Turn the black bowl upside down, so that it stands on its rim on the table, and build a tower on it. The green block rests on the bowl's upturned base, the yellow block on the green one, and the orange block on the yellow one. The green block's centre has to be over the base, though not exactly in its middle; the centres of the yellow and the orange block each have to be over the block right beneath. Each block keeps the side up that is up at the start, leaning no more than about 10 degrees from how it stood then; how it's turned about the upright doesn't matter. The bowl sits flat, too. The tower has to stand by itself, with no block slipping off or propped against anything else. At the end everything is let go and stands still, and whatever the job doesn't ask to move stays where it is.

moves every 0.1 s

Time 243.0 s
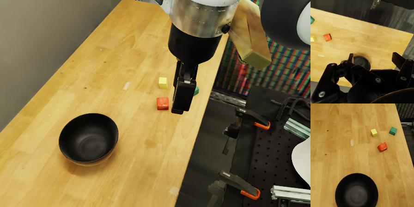C549 R510593338490599507488506401083e629487322

R489510500501500499494
R478520499503500499494
R468528499504501498495
R459534499505501498493
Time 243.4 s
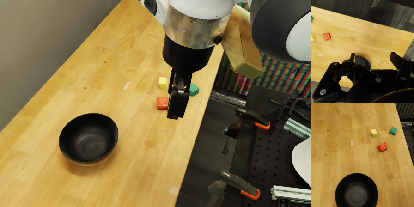C549 R507597337491599509488508401076e622485323

R454536500505502497493
R452536501504502497495
R451537501504502497494
R450537500503502498494
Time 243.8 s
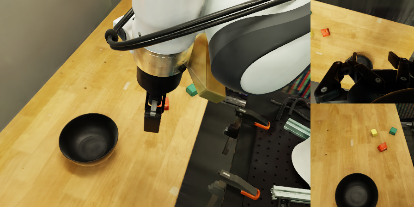C549 R497607337494599515488514402066e604483326

R450536500503502498494
R450536499503502498494
R450536499503502499494
R450536498503501499495
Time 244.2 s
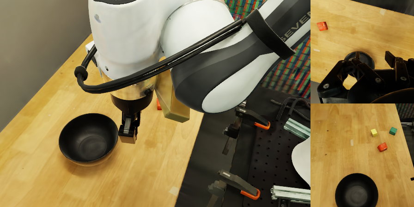C549 R488615337497598519488518402057e588484330

R451537497503501499494
R450537497503502499494
R452537497503502499495
R452537496504502498494
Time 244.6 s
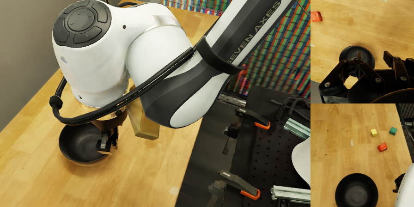C549 R475627337498597522488522403050e569491336

R453537497504502498494
R454535499505502497495
R454535500506502497500
R454535501506502497500
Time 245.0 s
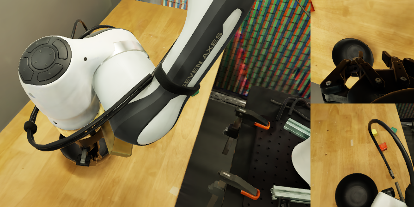C549 R464636335501597525488525404045e555499338

R456533501506502498500
R465526502505502498500
R469522503505502499500
R473517503505502499500
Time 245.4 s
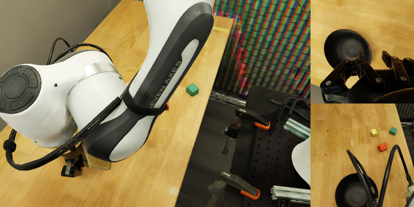C549 R456645335503596528488528405045e545508338

R475514503505502499500
R478512503505502499500
R480511503505501500500
R482509504504501500500
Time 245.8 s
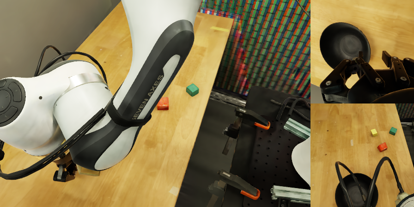C549 R451648334504595529488530405045e541513338

R484508504504501500500
R485507504504501500500
R486506504504501500500
R487505503504501500500
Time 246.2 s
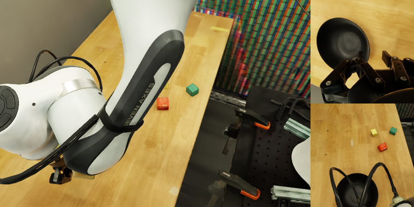C549 R449651334505595530488530406045e539516337

R489503503504501500500
R491502504504501500500
R493500504503501500500
R494499505503501500500
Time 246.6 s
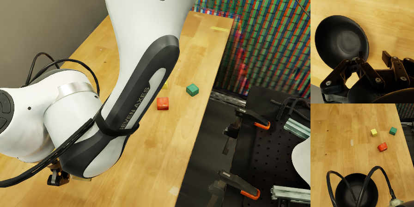C549 R448652334505595531488531406045e538518337

R495499505503501500500
R495499504503501500500
R496499503
R497500501
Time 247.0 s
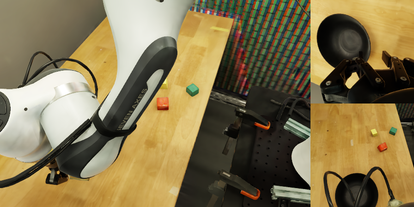C549 R447651335505595532488533406045e537518336

hold
hold
hold
hold
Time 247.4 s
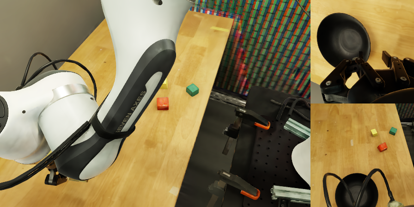C549 R446652335505594533487534407045e536519336

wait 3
R502514504
R504528509
R504533510
R503538509
R500537507
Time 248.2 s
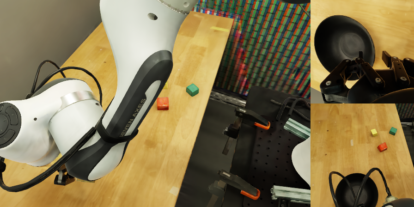C549 R449659339507594535487535407045e535522337

R498533505498499503500
R497528504498499503500
R496519501498499503500
R495510499498500503500
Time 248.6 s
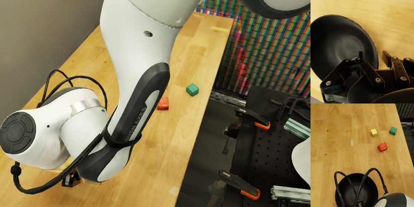C549 R450668342507594534487535407045e532527337

R494504497499500503500
R494501497
R494501497
R496501497498499502460
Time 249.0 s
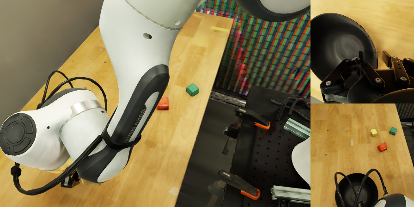C549 R449668341506594534487535407043e532527337

R497502498498499502460
R498502499499500501460
R500502499499500500467
R501501499499500500477
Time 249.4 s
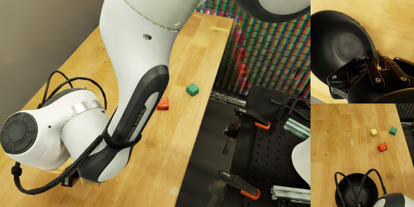C549 R448668341505594534487534407014e532527337

R501500499499500500486
R501500499500500500495
R501500500500500500495
R501500500500500500495
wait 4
R501488500
R501476500
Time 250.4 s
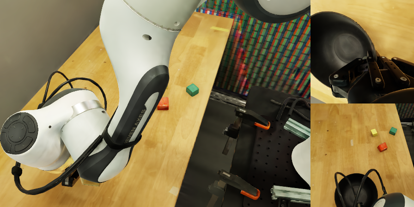C549 R448668341504594533487534407005e532527337

R502476500
R503478500
R506483499
R507487499
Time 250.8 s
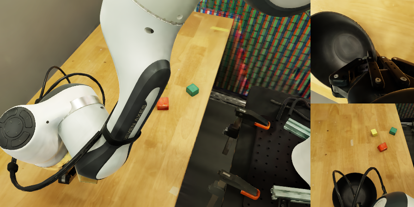C549 R447665341503594534486534407005e533526337

R507490499
R507490499
R506491499
R506492499
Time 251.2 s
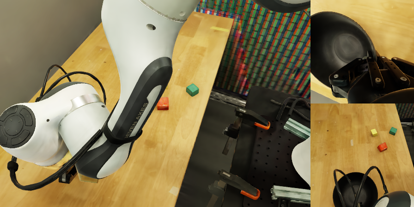C549 R447664341503594533486533407005e533524337

R505495500
R503497500
hold
hold
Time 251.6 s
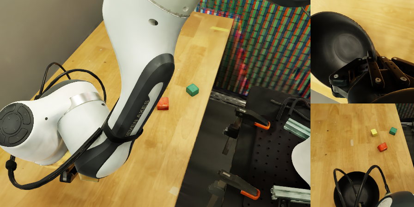C549 R449662341504594534487534407005e534523337

R499502501
R499502501
R499502501
R498502500
R498502499
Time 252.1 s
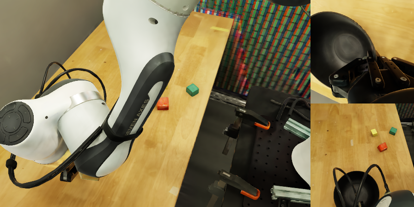C549 R449662341505594533487534407005e534523338

R498502499
R498502499
R498502500
R499502500
R499495500492500501495
R499487499484500502495
R499480500477500504495
R500473502475500505495
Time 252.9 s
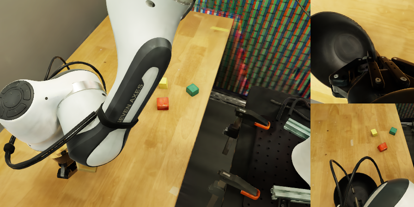C549 R448660340505598519486519403005e536522344

R504469503474499506495
R507468500474499506495
R509470497475499507495
R509472496475500507495
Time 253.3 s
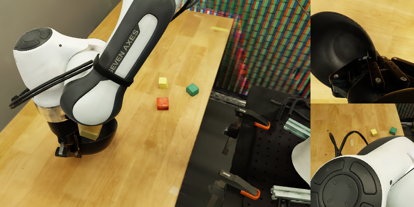C549 R448653341502600494486494401005e542518356

R510475496475500507495
R509476497475500506495
R509477498475500506495
R508479497475500506495
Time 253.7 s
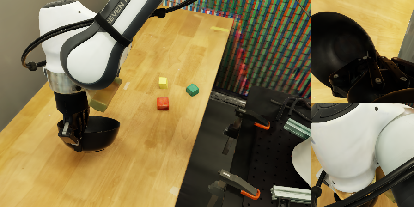C549 R451643340496593465487465407005e551516370

R508483496475500505495
R508485495474500505495
R507487495473501504495
R506487495473501504495
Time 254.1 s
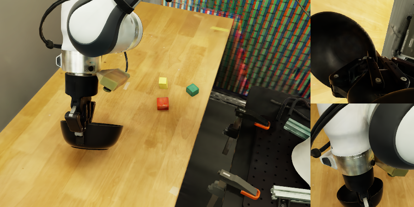C549 R453638340493583445489444418005e558519380

R505488495473501504495
R504487495472501504495
R502487495472501505495
R500487496471501505495
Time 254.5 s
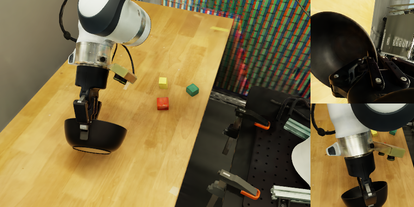C549 R457633340490566425491425435005e564526391

R500489496471501504495
R499491497471501504495
R499493497471501504495
R499495496471501504495
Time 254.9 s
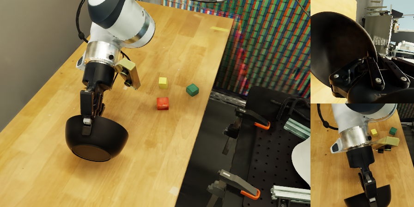C549 R459629340488540409495408460005e569539400

R498498496471501504495
R498501496471501503495
R497505497470501503495
R497508497470501503495
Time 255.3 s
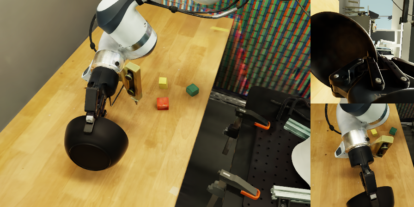C549 R459627340487514402499401486005e570554404

R497512498470501503495
R497515498471501502495
R497518499479501501495e483547490
R497520499487500499495e481527489
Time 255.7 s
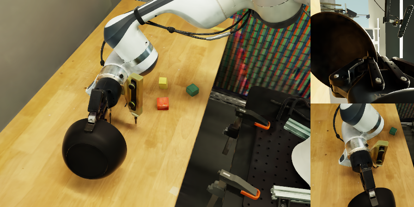C549 R460627340485489402504401511005e570570405

R498521498494499498495
R498519497499497498495
R499517497501497498495
R500516496501497497495e479494490
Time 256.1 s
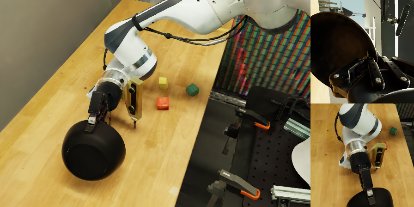C549 R459630342484483403505401516005e568573404

R501516495501497497495e482493491
R503516493501497497495
R504514493503497497495
R504511494503497497495
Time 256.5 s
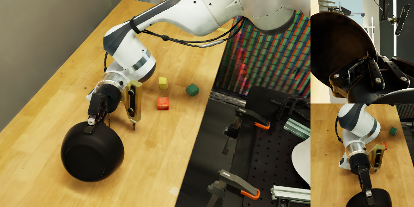C549 R458632342484482403505402518005e565574402

R505510494503497496495
R504509495503497497495
R503506496502498498495
R502505497
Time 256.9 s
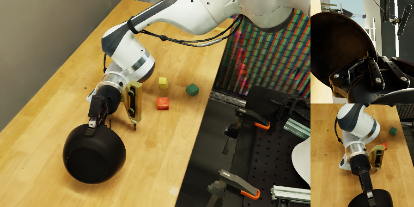C549 R459633341486483402503401516005e564572401

R502505498
R502505499
R502505500
R502505500
R502505499
R501505499
R501505499
R501504499
R501504499
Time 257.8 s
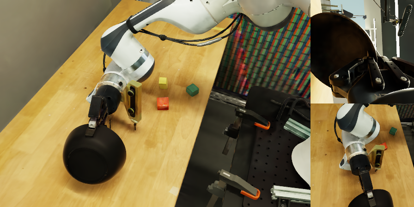C549 R459633341486484402503401516005e563571401

R502507506501500499514
R503510513
R503513518
R502514520502500500500
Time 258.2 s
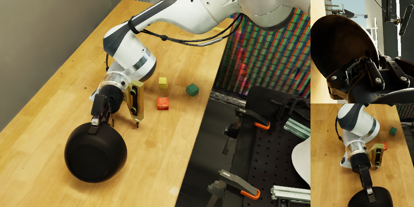C549 R460636343486485402501401515017e563572401

R501510518504499500496e492497496
R499509516506499501495e490493495
R498508513510499500508
R497513512516499499511
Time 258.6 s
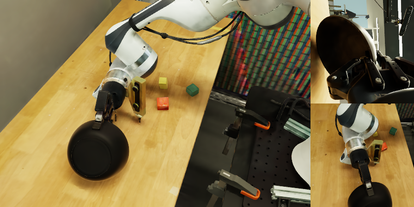C549 R461638348486487402501401513016e563571401

R497515512523500498527
R497508508526499498518
R499507502529499497533
R502506496530498496525
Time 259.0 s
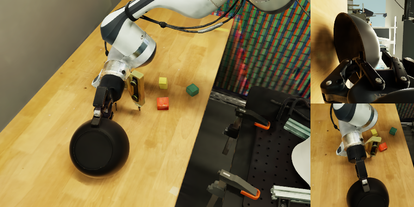C549 R459643353484512402498401488048e561560400

R504507492529498495532
R505508489529498495523
R506512490527499495521
R506514492526499494512
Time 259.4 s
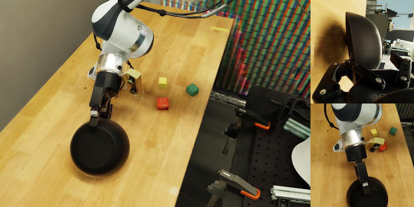C549 R459647352486538409496408462080e559545396

R507515496523500494506
R507515500520500495500
R506513504516500495500
R506512507513500496500
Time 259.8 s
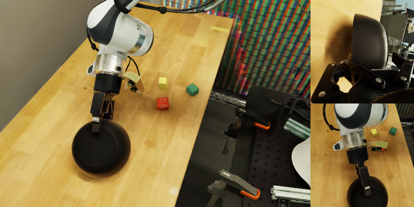C549 R460652354488555417494416446083e558538393

R504511509510501497500
R503511510508501497500
R502510510506501497500
R501510510504501498500
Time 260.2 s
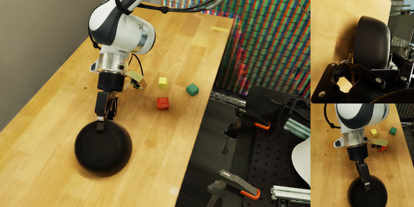C549 R463656359489561421493420440083e557536392

R499509511503501498500
R497509512e497507501
R496509512
R495509511
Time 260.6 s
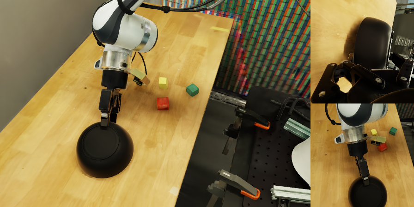C549 R464659366488563424490423437083e558537392

R495504511
R496500512
R497494515501498500500
R497489518504498500500
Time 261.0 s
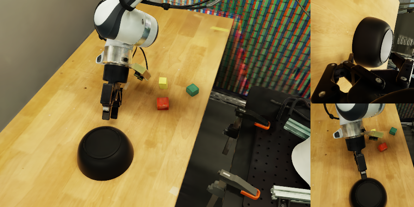C549 R464659372488565425490424436083e558536392

R499482518510498498500
R501474518516498497500
R501477510513499497500
R501484500509500497500
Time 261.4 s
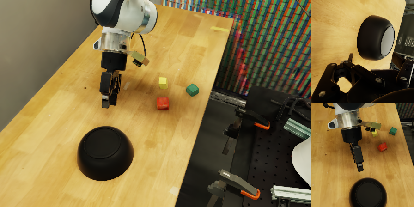C549 R464653380489573432492431428083e559531390

R502494492505501497500
R503503490503501497500
R502506491502501497500
R501506491
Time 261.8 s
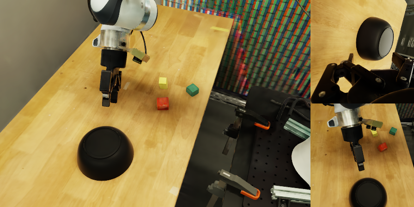C549 R465652379491575434490434426083e559528388

R499503492
R497501494
R497498496
R498497498
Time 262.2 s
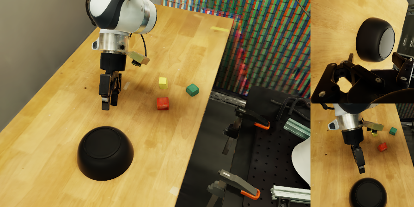C549 R465653378492576435489435425083e558528388

R499498500
hold
hold
R500499501
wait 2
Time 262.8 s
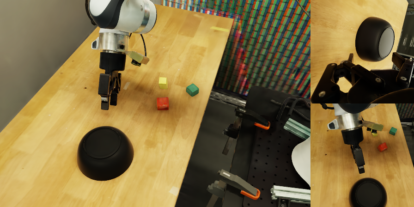C549 R464652378491576435489435425083e559528388

hold
hold
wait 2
R514501507503504498500
R527501515506508496500
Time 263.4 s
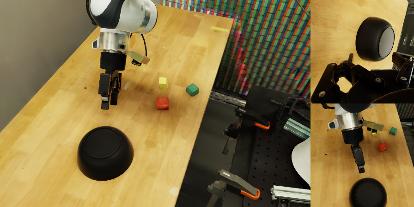C549 R464652378491576435488435425083e559528388

R534500519508510495500
R542498523511512494493
R546497524512513493493
R544496522512512493495
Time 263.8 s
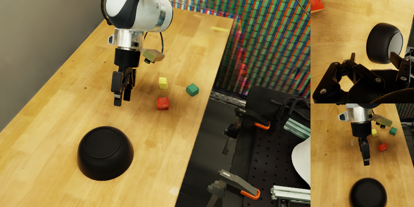C549 R475654385488582444476443422076e565520387

R545496521512513493500
R546496522512514493500
R543497521511513493500
R544497522511514493493
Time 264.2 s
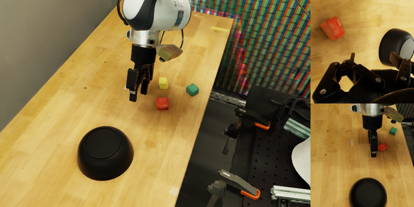C549 R486654391488588453464452420076e569513384

R543498523512515493493
R540498522511514494495
R541498522512514494500
R542499523512514493500
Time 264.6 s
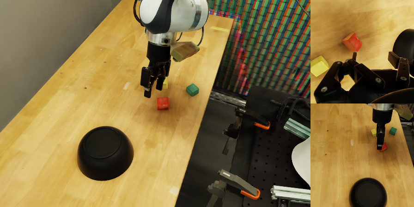C549 R499655398487593466449464422070e572506379

R539499522512513493500
R540500523512512493500
R540500523513513493500
R537501522512512493500
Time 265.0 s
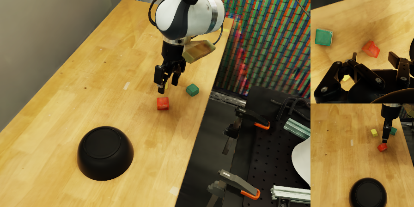C549 R510657404490596476439474425070e574503376

R538501523512513493500
R537501523512512493500
R535501522511512494500
R524499516509509496500
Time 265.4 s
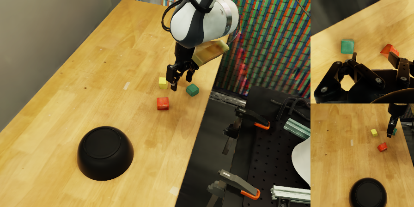C549 R523659411495599488428488432070e574501373

R520499514507508497500
R517499513507507497500
R516499514507506497500
R514499513506505497500
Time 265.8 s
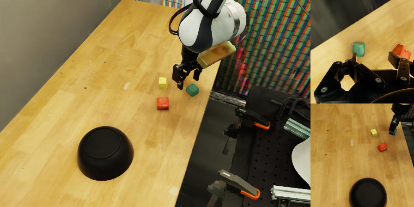C549 R528660414497600493423493436070e573501372

R511498511505504497500
R509497510505504498500
R508497510505504498500
R508497509504503499500
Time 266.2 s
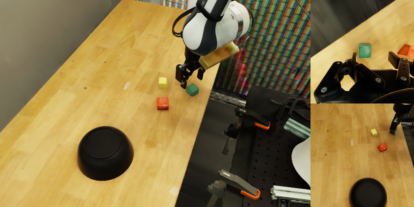C549 R532661416499600496421497439070e572501371

R508497509504503499500
R506497509504503499500
R504497508503502499500
R501496506503501499500
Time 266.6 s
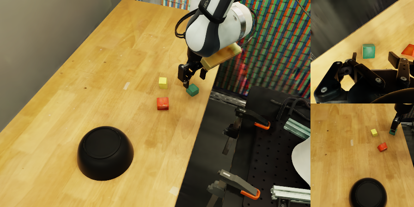C549 R534661417500600498419499441070e572501371

R499496506
R499496506
R499496505
R500496504
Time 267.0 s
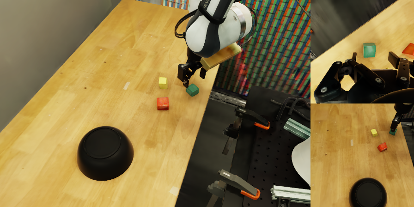C549 R533661417500600499419500441070e571500370

R500497503
R500498502
hold
hold
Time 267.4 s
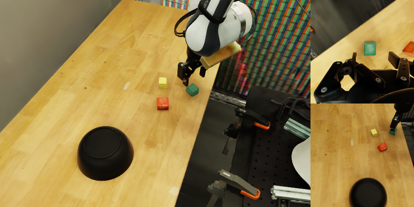C549 R533660418500600500419500441070e571500369

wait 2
R500516499
R500531499
R500543499
R499544500
R497535501
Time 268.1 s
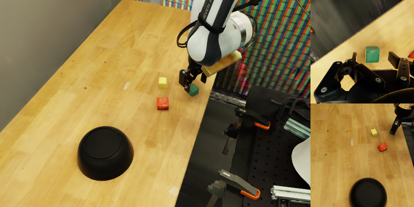C549 R535667417501600501419501441070e568504373

R494523504
R492514505
R491509505
R492508504
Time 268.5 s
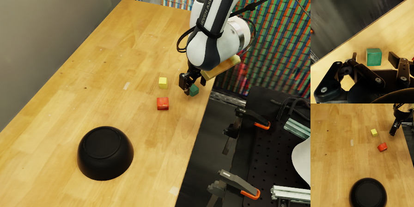C549 R535670417501600501419501441070e566507375

R493508503
R495508502499500501460
R497507502499500501460
R499505502499500501460
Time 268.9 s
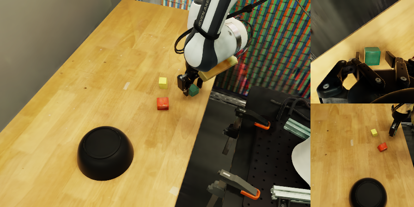C549 R533672417501600500420501441053e565508376

R500502502499500500460
R501499501500500500460
R500498500500499500461
R501498499500499500467
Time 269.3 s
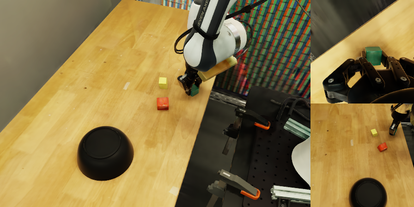C549 R533673418500600500419500441033e565509377

R501498499500499500467
R501498499500499500467
R501498499
R501498499
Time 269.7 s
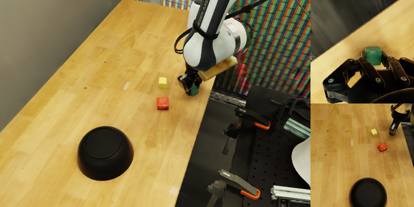C549 R533673418500600500419500441033e565509377

R501498499
R501498499
R501490498
R501482498
R499466497
R498453494
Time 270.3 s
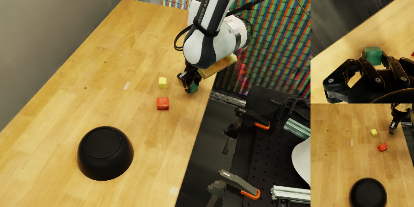C549 R532669419499600501420500441033e567507375

R500459492
R502470491
R506483491
R508493492
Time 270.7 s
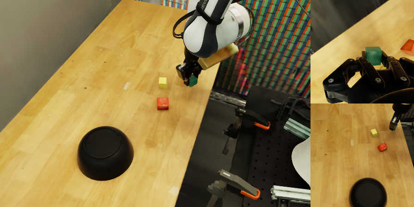C549 R531661418498600501420499440033e571501370

R507497493499501497490
R506498495
R504497496
R501496498
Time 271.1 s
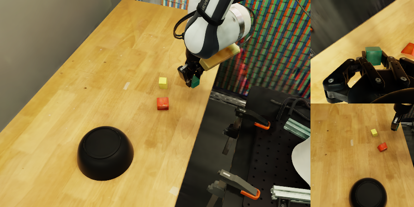C549 R532661417500600500420500440033e570501369

R501497499
R500498500
hold
hold
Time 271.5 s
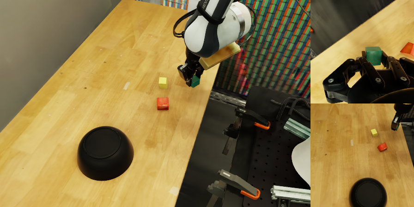C549 R532660417501600500419501441033e570500368

hold
hold
R489499491500498500490
R478498481500496500490
R469496472500494500490
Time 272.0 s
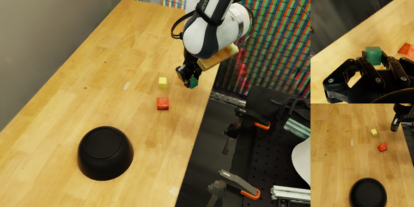C549 R530660414501600500421501439033e569500367

R463495467500493500490
R462494466500493501490
R464494467500493501490
R465494468499493500490
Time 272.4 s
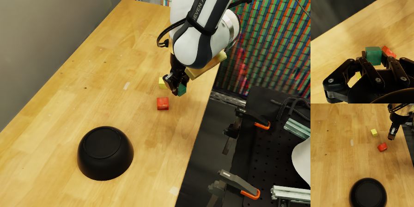C549 R519658404500600501425501434033e566499362

R465494469499493500490
R463494470499493500490
R461494471500493500490
R460494471500493500490
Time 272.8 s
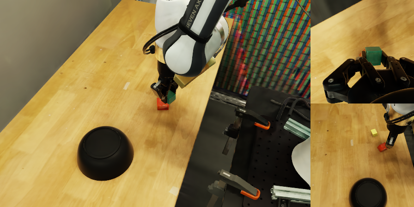C549 R509656394501600500430501428033e564498357

R460495470500494500490
R459495470500494500490
R459496470500493500490
R459496471499493500490
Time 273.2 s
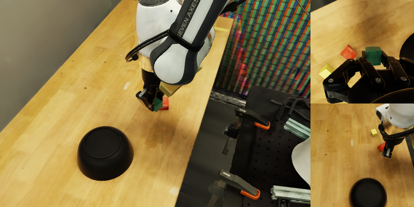C549 R498654384501600501435501424033e561498352

R459497471499493500490
R459497471499493500490
R459498471500493500490
R458498471500494500490
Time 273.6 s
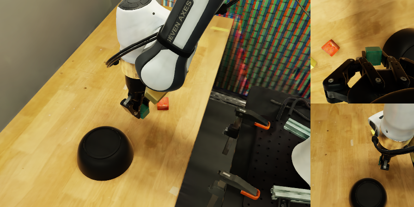C549 R489651375500600501440501420033e560498349

R457499470500494500490
R457499470499494500490
R457499470499493500490
R457499471499493499490
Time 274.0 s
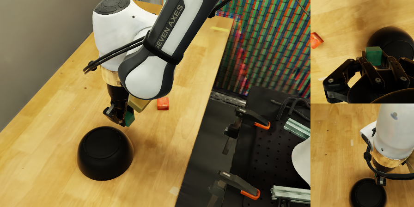C549 R478647365500600501446500416033e557499345

R457499471499493499490
R467503480499495499490
R469510482
R472515485
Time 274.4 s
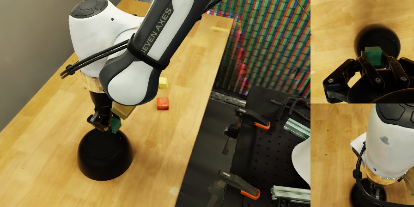C549 R470645358500600501450500413033e555500343

R472518485
R473519484
R478516488
R483518492
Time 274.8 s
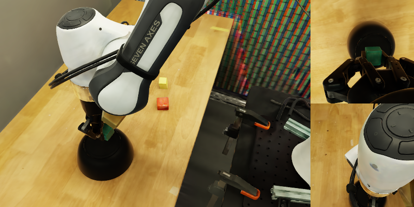C549 R465647354500600501450501413033e551503342

R487519496
R489519498
R489519498
R489519498
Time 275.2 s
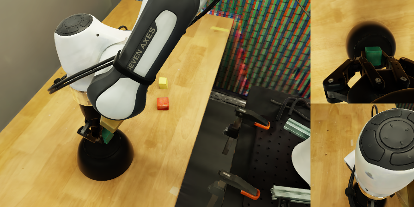C549 R465650353501600500450501413033e549505342

R488519498
R488519498
R488516498
R488514498
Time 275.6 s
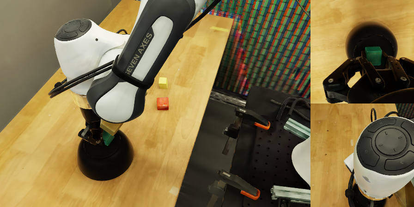C549 R465653353503600500450502413033e548507342

R487511498
R487510498
R488509498
R488510498
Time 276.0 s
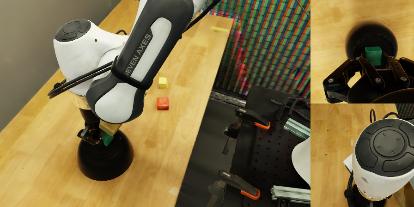C549 R464653353502600500450501413033e547507342

R490509498
R492508498
R495504499
R498501501
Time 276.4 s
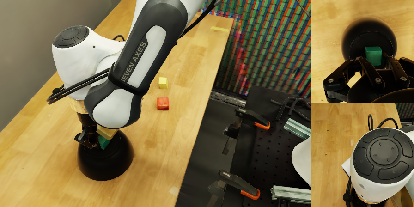C549 R461656352501600500451500413033e545510343

R500498501
R501497502
R502498501
R502498501
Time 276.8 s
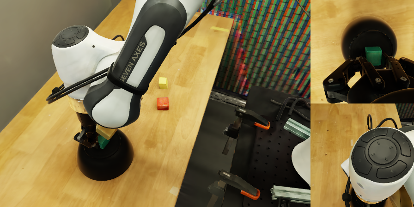C549 R461656353501600500451500413033e545510343

R502498500
R502498500
R502498499
R502498499
R502498500
R502498500
R502498500
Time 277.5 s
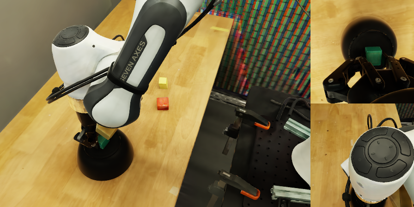C549 R461656353501600500450500413033e545510343

R502498500500500500523
R502498500500500500523
R503499500500500500523
R503499500500500500517
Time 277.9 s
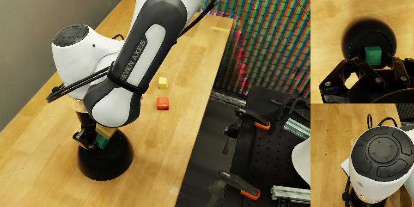C549 R461655353500600500450500413048e545510343

R503500500500500500508
hold
hold
hold
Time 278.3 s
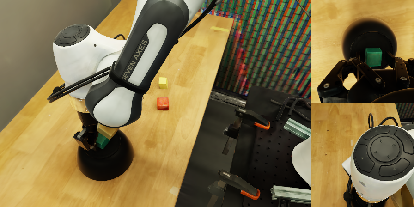C549 R462655352501600500450500413056e545509343

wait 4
R499493500
R499486500
R500474500500500500506
R501464500500500499506
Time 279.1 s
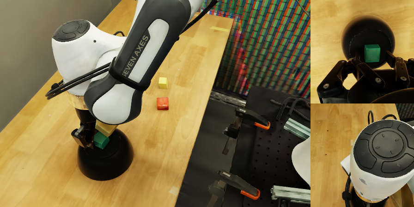C549 R460652353499600500450499413060e547507343

R512471512500498498507
R522481524500496498500
R529493533499494497500
R533502539499493497500
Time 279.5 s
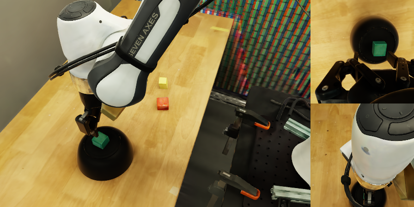C549 R465646360499600501452500412064e552503345

R532504540499492498500
R529505538499491499500
R526504536499491500500
R525504535500491500500
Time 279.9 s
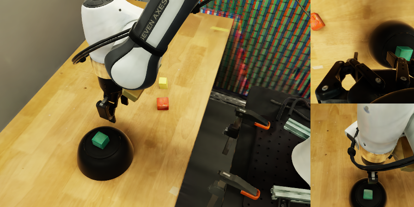C549 R474648373500600500458501409064e555502350

R524504535500491500500
R524504535500491500506
R524505537500491500506
R523505537500491500500
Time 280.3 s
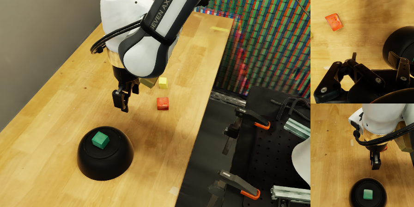C549 R482650385501600501465501406071e557502355

R523506538499491501500
R523507539499491501500
R522508538499491501500
R521510537500491500500
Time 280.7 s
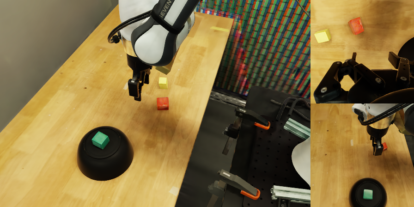C549 R489651396501600500471501404071e560502359

R520512537500491500500
R519514537500491500500
R519516538499491501500
R519518540499492501500
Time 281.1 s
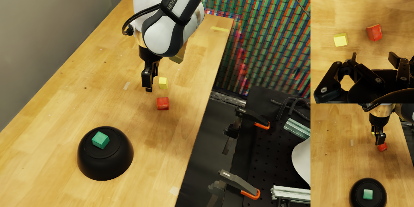C549 R498653408501600501478501402071e563502365

R517518538499492501500
R509516529499494500500
R504515524500494500500
R500514521500494501500
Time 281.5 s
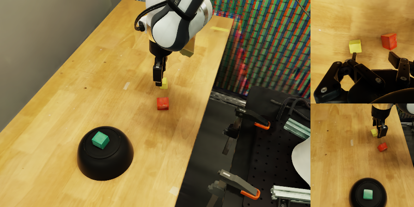C549 R504656417501600500483501402071e565504370

R499513520500494501500
R500513520499495501500
R500512519499496500500
R498512517499496500500
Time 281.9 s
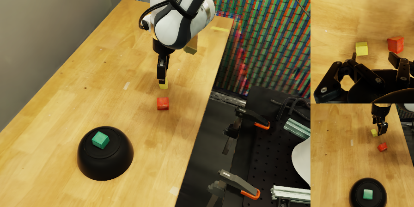C549 R507657421500600500485500401071e565505372

R497511515500496500500
R496511514500496500500
R496510513500496500500
R497510514499497501500
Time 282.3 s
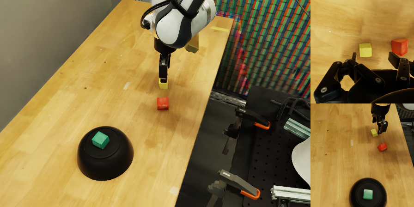C549 R508658423501600501488501401071e566506373

R496510512
R495509510
R493509507
R491508505
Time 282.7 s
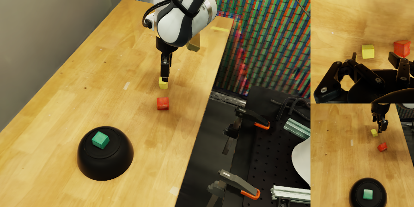C549 R509658425500600500488500401071e566506374

R491508505
R491508505
R493507505
R496506504
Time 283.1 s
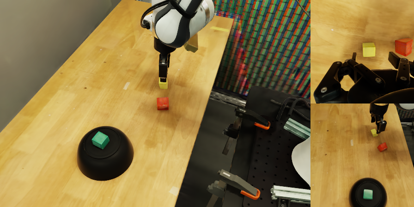C549 R507659426500600500489500401071e565508375

R498503502
hold
hold
R500498499
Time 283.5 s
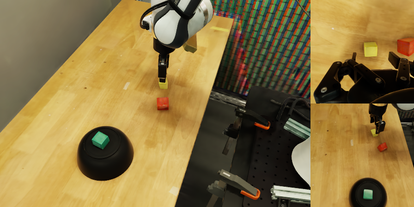C549 R507661426500600500490500401071e565509377

R500498498
R501498498
R501498499
R501498499
R501498499
R501498499
R501498499
R502513499
R502528499500499499500
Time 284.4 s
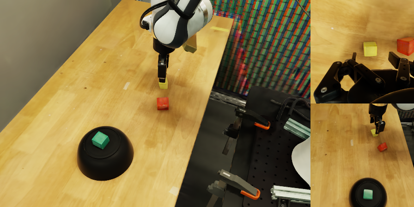C549 R507661426500600499489499401071e564510377

R502541499
R500541501
R499532504
R497520507
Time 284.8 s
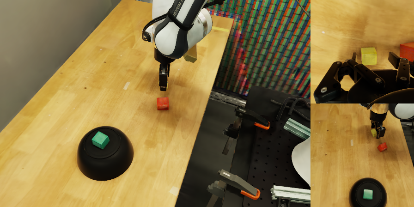C549 R508670424500600498489498401071e562514380

R497510508503498500500
R497506508503498500500
R498505507503498500500
R499505506
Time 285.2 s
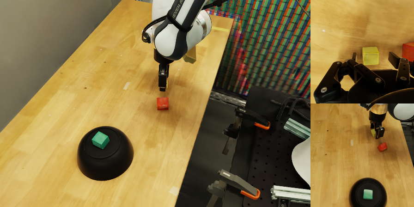C549 R507671425499600499490498401071e561515380

R500505505502499499460
R500505503501499499460
R499504501501500499460
R499502501501500500460
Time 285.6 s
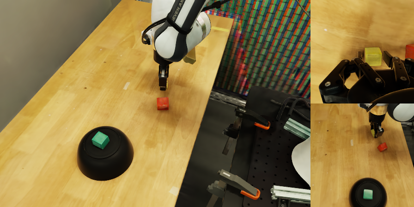C549 R507672426500600500492500400044e560516380

R500500500500501500460
R500499500500501500461
R501499499500502500466
R501499499500501500466
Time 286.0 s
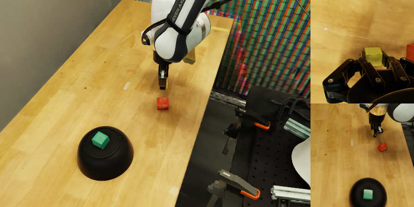C549 R507672426500600500492500400034e560517380

R501499499500501500466
hold
hold
hold
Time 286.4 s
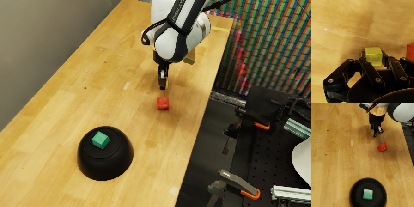C549 R507672426500600500491500400034e560516380

hold
R501491499
R501483499
R500467497
R499453494
R501458491
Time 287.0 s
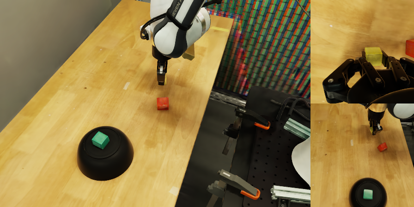C549 R505668428499600502491502400034e561514379

R504468489
R506481488497500498490
R507490488497500498490
R506495489497500498490
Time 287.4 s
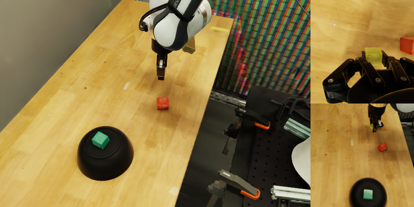C549 R505661427499600502491502400034e564510376

R505495490497500498490
R503494492
R502494495
R501495498
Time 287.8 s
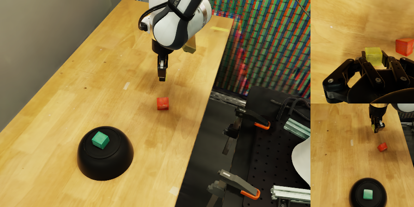C549 R506660425501600501492501400034e564509375

R501498499
hold
hold
hold
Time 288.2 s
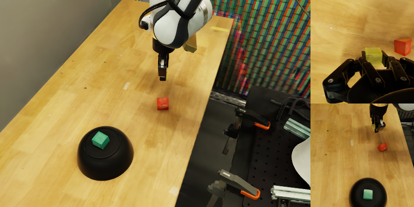C549 R507660425501600500491500400034e565508375

R499501501
R499501501
R499501501
R499501501
R499501501
R499501501
R491498489500504501490
R483494477500507501490
R477491466501511500490
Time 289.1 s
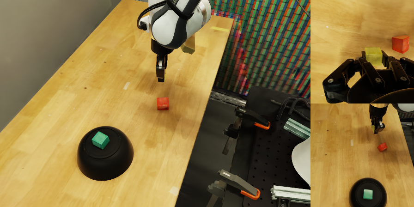C549 R504659422500600499488499401034e564508374

R474488458501513500490
R474485455501514499490
R476484456502515499490
R479483459502515499490
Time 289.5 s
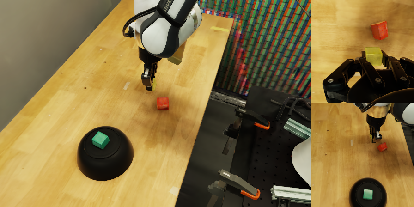C549 R494657409499600499476498403034e561506368

R481483460502515499490
R482484461501516498490
R482484462501516498490
R482484462502516498490
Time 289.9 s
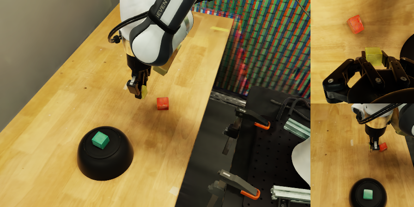C549 R487653396499600498463498407034e559503361

R481484462502515498490
R481485462502515498490
R480485462502515499490
R479485463502516499490
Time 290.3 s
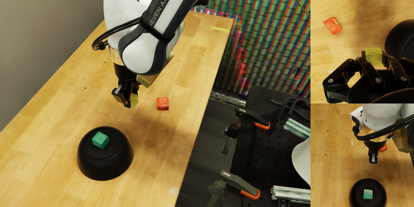C549 R481650385499600499453499412034e557502355

R479485464501516499490
R477484464501516498490
R476484465501516498490
R475484465502515499490
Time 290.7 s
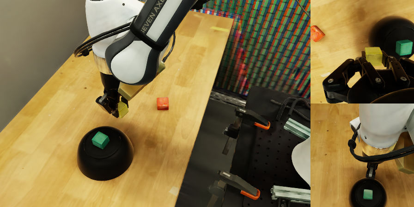C549 R473645371499600498440498420034e556501349

R474485464502515499490
R475486465502515499490
R482490476502512498490
R484497480502508499490
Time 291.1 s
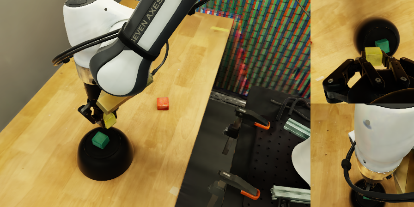C549 R466642359499600499431498427034e555501344

R485503484502505499490
R485507485502504499490
R485509486502503498490
R487509490502503498490
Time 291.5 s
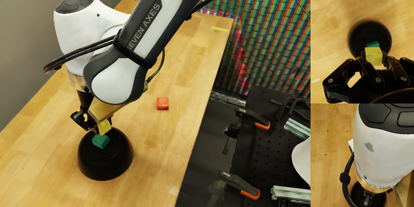C549 R464642354499600499430498429034e554501342

R490513496502503498490
R492515500502503499490
R494516502502502499490
R493516502502502499490
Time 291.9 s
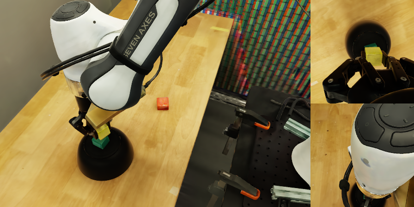C549 R463645353500600498430499429034e552503342

R492516502
R491516502502502500490
R491515502502502501490
R490512502502502501490
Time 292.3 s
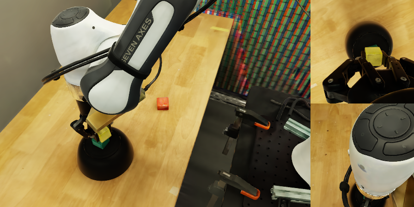C549 R464647352502600498430500429034e550504342

R490509502503502501490
R490507502503502502490
R490506502503502502490
R491506503503502502490
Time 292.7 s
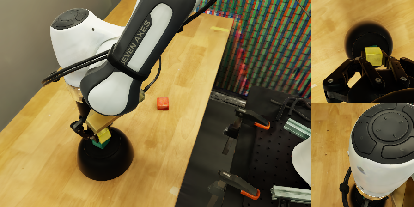C549 R463648352501600498429499429034e549505342

R491506503503502501490
R493506503
R494504502
R497503502
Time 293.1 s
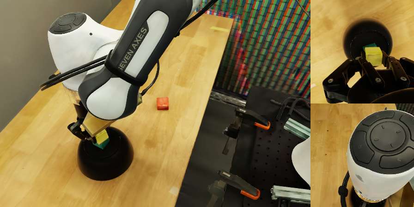C549 R461649352501600500428500431034e548506341

R499501503
R500499502
R501499502
hold
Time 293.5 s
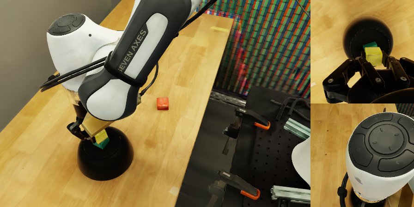C549 R461650353500600501428501430034e547506341

hold
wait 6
R501499499499500500522
R501499499499500500522
R501499499499500500522
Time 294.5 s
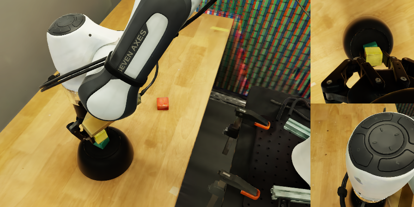C549 R461650353500600501428501430040e547506341

R501499499499500500516
R501499499499500500507
hold
R501499499
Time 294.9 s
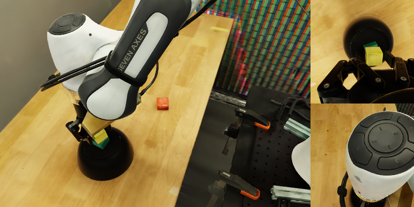C549 R461650353500600500428501431056e548506341

R501499499
R501499499
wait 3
R501492499
R501485499
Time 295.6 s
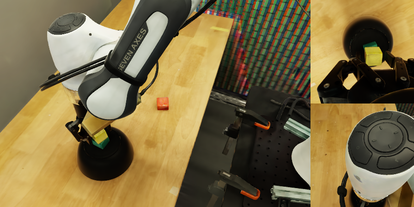C549 R460649353500600500428500431056e548506341

R502472499500500500506
R503462499500500499506
R515471510500504499508
R526483520500509499500
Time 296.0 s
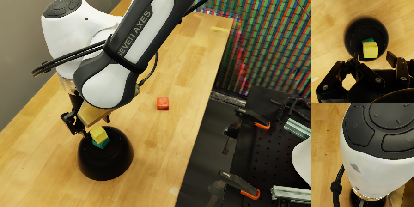C549 R460642354499600500428500431062e551503341

R536498530500513499500
R531503525500511499500
R529506526500513500500
R527507526500514501500
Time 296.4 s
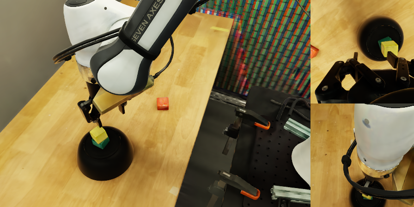C549 R470643363502600499421501439065e555500343

R529508529501516501500
R522505523501513502500
R523505524501513502505
R524506525501515502505
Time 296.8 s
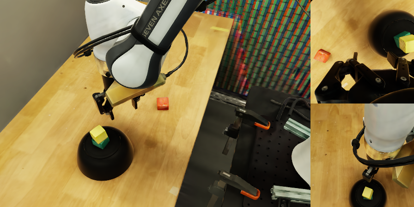C549 R478645370502600499414501449068e557499346

R528508530501516502500
R521506523501513502500
R522508525501513502500
R523509526501514502500
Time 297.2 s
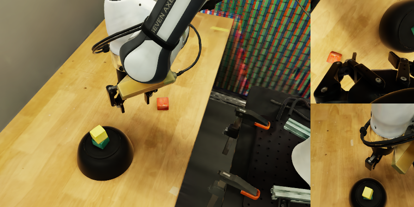C549 R485649378502600499409501459070e558499348

R527511530501516501500
R521508524501513501500
R521510525502513501500
R522513527502514502500
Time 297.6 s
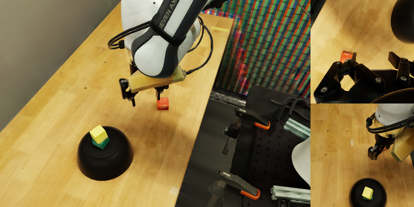C549 R492651385502600499405501469070e559499350

R523515528502515502500
R519514525502513501500
R516514523502512501500
R512514520501510501500
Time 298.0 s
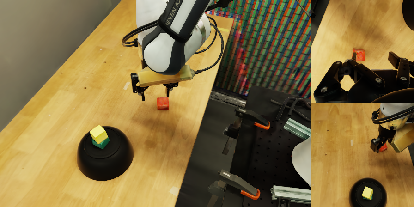C549 R500654392501600499402501481070e560499353

R510514518501509501500
R509513517502508501500
R507512516502507501500
R505511513502506501500
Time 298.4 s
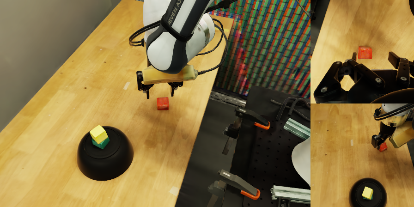C549 R503656396501600499401501487070e560500356

R504510512502506500500
R504509512502505500500
R504509512502505501500
R503509513502506501500
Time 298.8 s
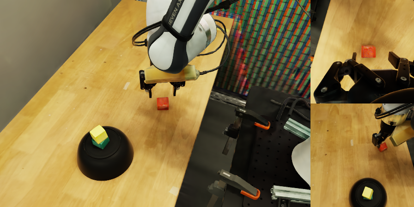C549 R505658398501600499400501490070e559501356

R502508511502505501500
R500507508502504501500
R498506506502503501500
R498505505
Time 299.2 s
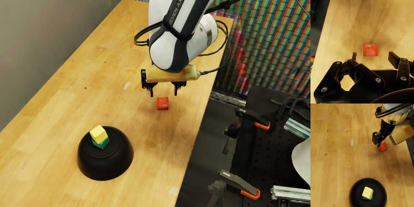C549 R506658399501600499400501492070e559501357

R498505505
R498505505
R498505504
R499504503
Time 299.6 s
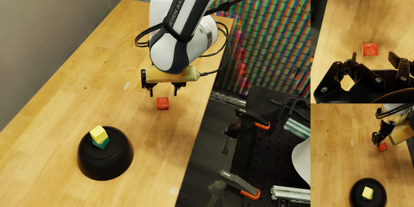C549 R506659400500600500400500494070e559502358

R499502502
R498501502
R497499501
R497499500
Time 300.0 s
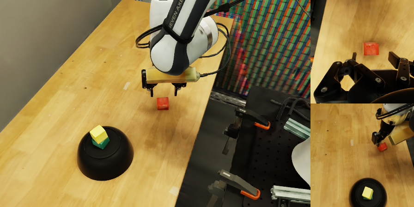C549 R506660400500600500400500494070e558502358

R497499500
hold
hold
hold
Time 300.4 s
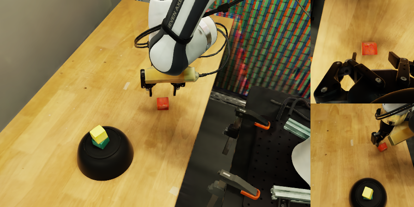C549 R505659400500600501400500494070e558503357

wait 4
R501515499
R501530500
R500542500
R498539501
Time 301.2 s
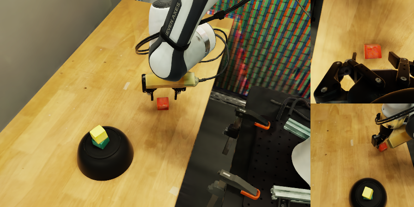C549 R507666400501600500400501495070e554506359

R496528501
R495515502
R495504503
R495499502499498502500
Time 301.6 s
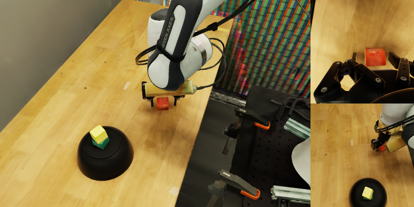C549 R506672400502600501400502495070e550511361

R496498502499498502500
R498498501
R500499500500499501460
R501499499500499501460
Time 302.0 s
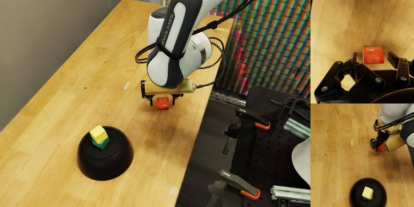C549 R505672401501600500400501494068e551511362

R501499498500499500460
R501499498500499500460
R502499498500500500460
R502499498500500500460
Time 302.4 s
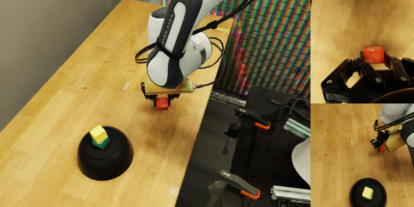C549 R505671401500600500400500494040e551511362

R502499498500500500460
R502499498500500500460
R502499498
R502499498
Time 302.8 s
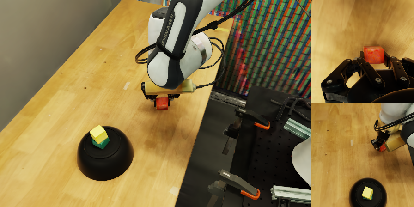C549 R505671401500600500400500494040e551511362

R502499499
hold
R501491500
R500483500
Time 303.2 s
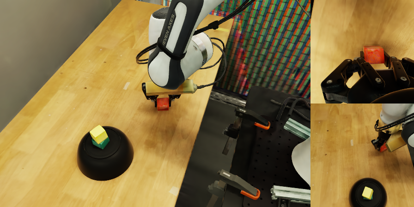C549 R506671400500600500400500494040e551510362

R498468499
R496454497
R498460496
R500471496
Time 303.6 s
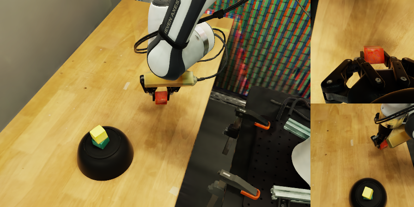C549 R504663400498600500400498493040e556505359

R503484497
R505494499500501497490
R505498500500501497490
R503498501500501497490
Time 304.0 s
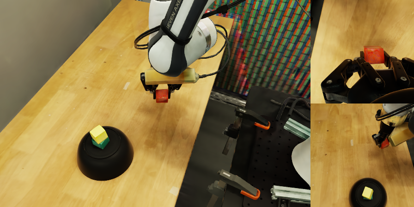C549 R505660399498600500400498493040e558502357

R501498501
R499498501
R497498502
R497498502
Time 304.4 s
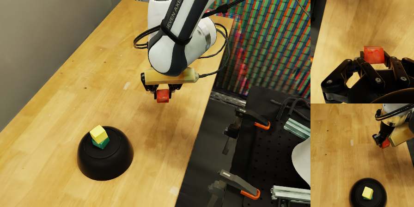C549 R505659399500600500400500494040e558502356

R498499502
R499500502
hold
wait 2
R485488485
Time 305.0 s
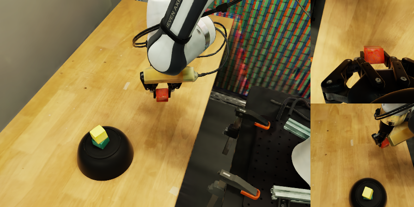C549 R505659400500600500400500494040e558502356

R471475470
R458463457
R452455449
R458459453
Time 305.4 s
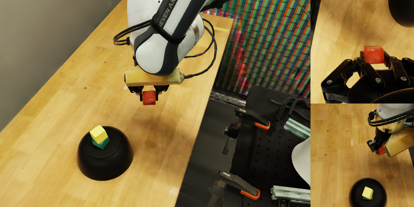C549 R492650387501600500400501493040e559499349

R466466461
R472473469
R481483480
R479486480
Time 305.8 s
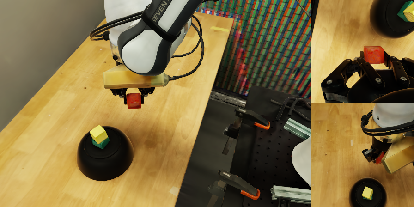C549 R483641377500600500400500494040e562496343

R476487477
R471486471
R475489475
R474490472
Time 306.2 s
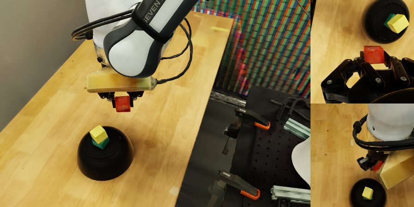C549 R476637370500600501400500494040e561496340

R472491471
R468491467
R472494472
R473503474
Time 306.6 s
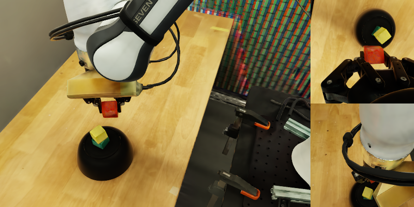C549 R469632361500600500400500494040e560496338

R475511478
R477516480
R478518482
R483516487
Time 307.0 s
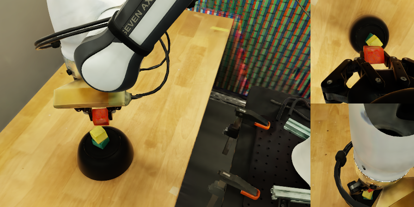C549 R464634356500600501400500494040e557498336

R487517491
R491517495
R492518496
R492518496
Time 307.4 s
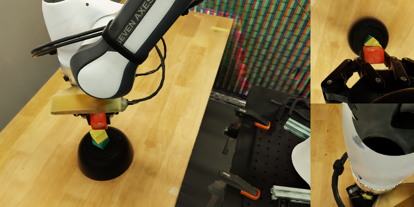C549 R463637355501600501400501494040e555500336

R492518496
R491518495
R491517495
R490514495
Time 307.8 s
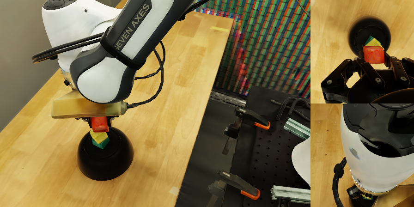C549 R463639355503600501400503494040e553501336

R490512496
R490510496
R490509496499500503490
R490509496499500503490
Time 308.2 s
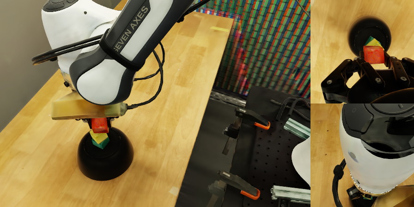C549 R463640355503600501400503494040e552501336

R490509496499500503490
R492508496
R495506498
R497503500
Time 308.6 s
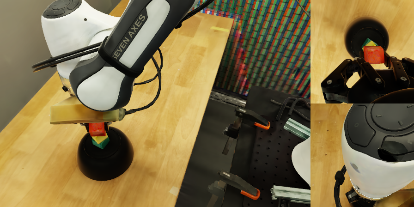C549 R461642354501600501400501493040e551503336

hold
hold
hold
hold
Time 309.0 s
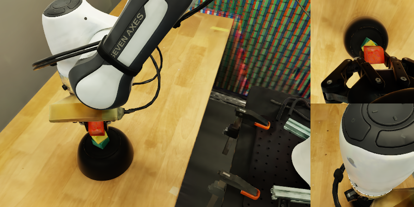C549 R461642354500600500400500495040e551503337

R501499498
hold
hold
hold
hold
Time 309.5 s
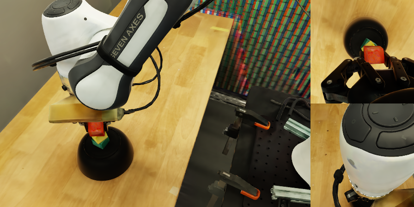C549 R461642354500600500400500495040e551503337

R501499500500499500522
R501499500500499500522
R501499500500500500522
R501499500500500500516
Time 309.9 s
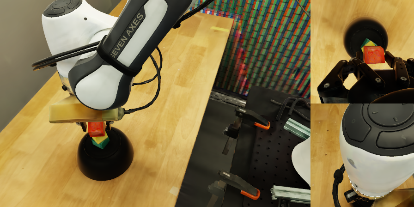C549 R461642354500600500400500494059e551503337

R501499500500500500507
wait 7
R501492500
R501485500
R502473500500500500506
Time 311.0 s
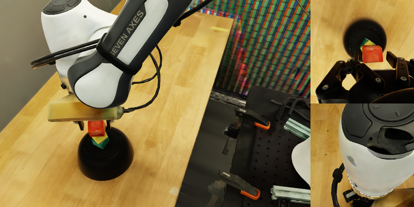C549 R460641354499600500400499494062e551502337

R504464500500500499506
R506453500
R508445500
R508458501
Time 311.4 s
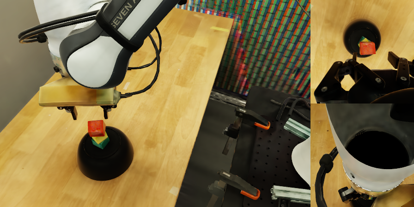C549 R459628353498600499400498494068e557498336

R508474502501500497500
R508490503502500497500
R508501503502500497500
R507504503502500497500
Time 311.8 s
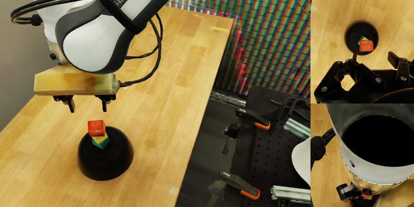C549 R459623353498600498400498494068e561495336

R507503503502500497500
R505502503502500497500
R502501502
hold
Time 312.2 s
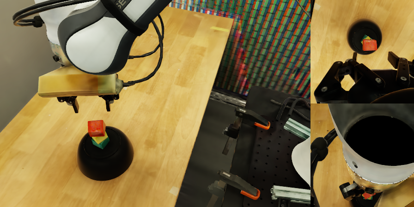C549 R461623354500600499400500493068e561495336

hold
R498499500
R497499500
R497499501
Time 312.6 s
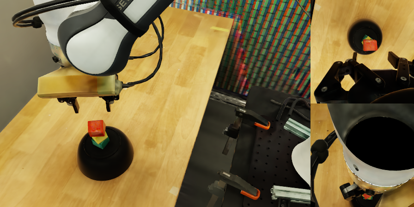C549 R461623354501600500400501494068e561495336

R497500501
R498500501
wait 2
R499502500
R499502500
hold
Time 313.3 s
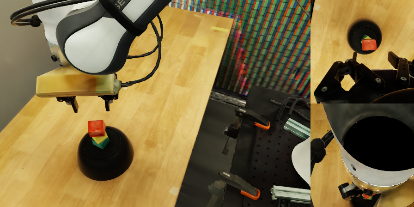C549 R461623354501600500400501494068e561495336

hold
hold
hold
hold
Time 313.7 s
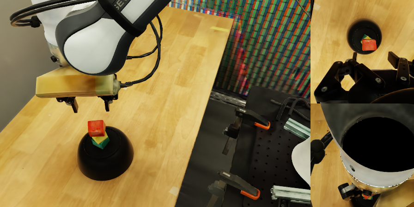C549 R461623354501600500400501494068e561495336

hold
hold
hold
hold
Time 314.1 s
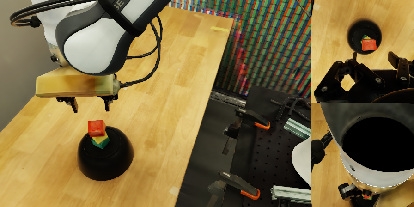C549 R461623354501600500400501494068e561495336

done
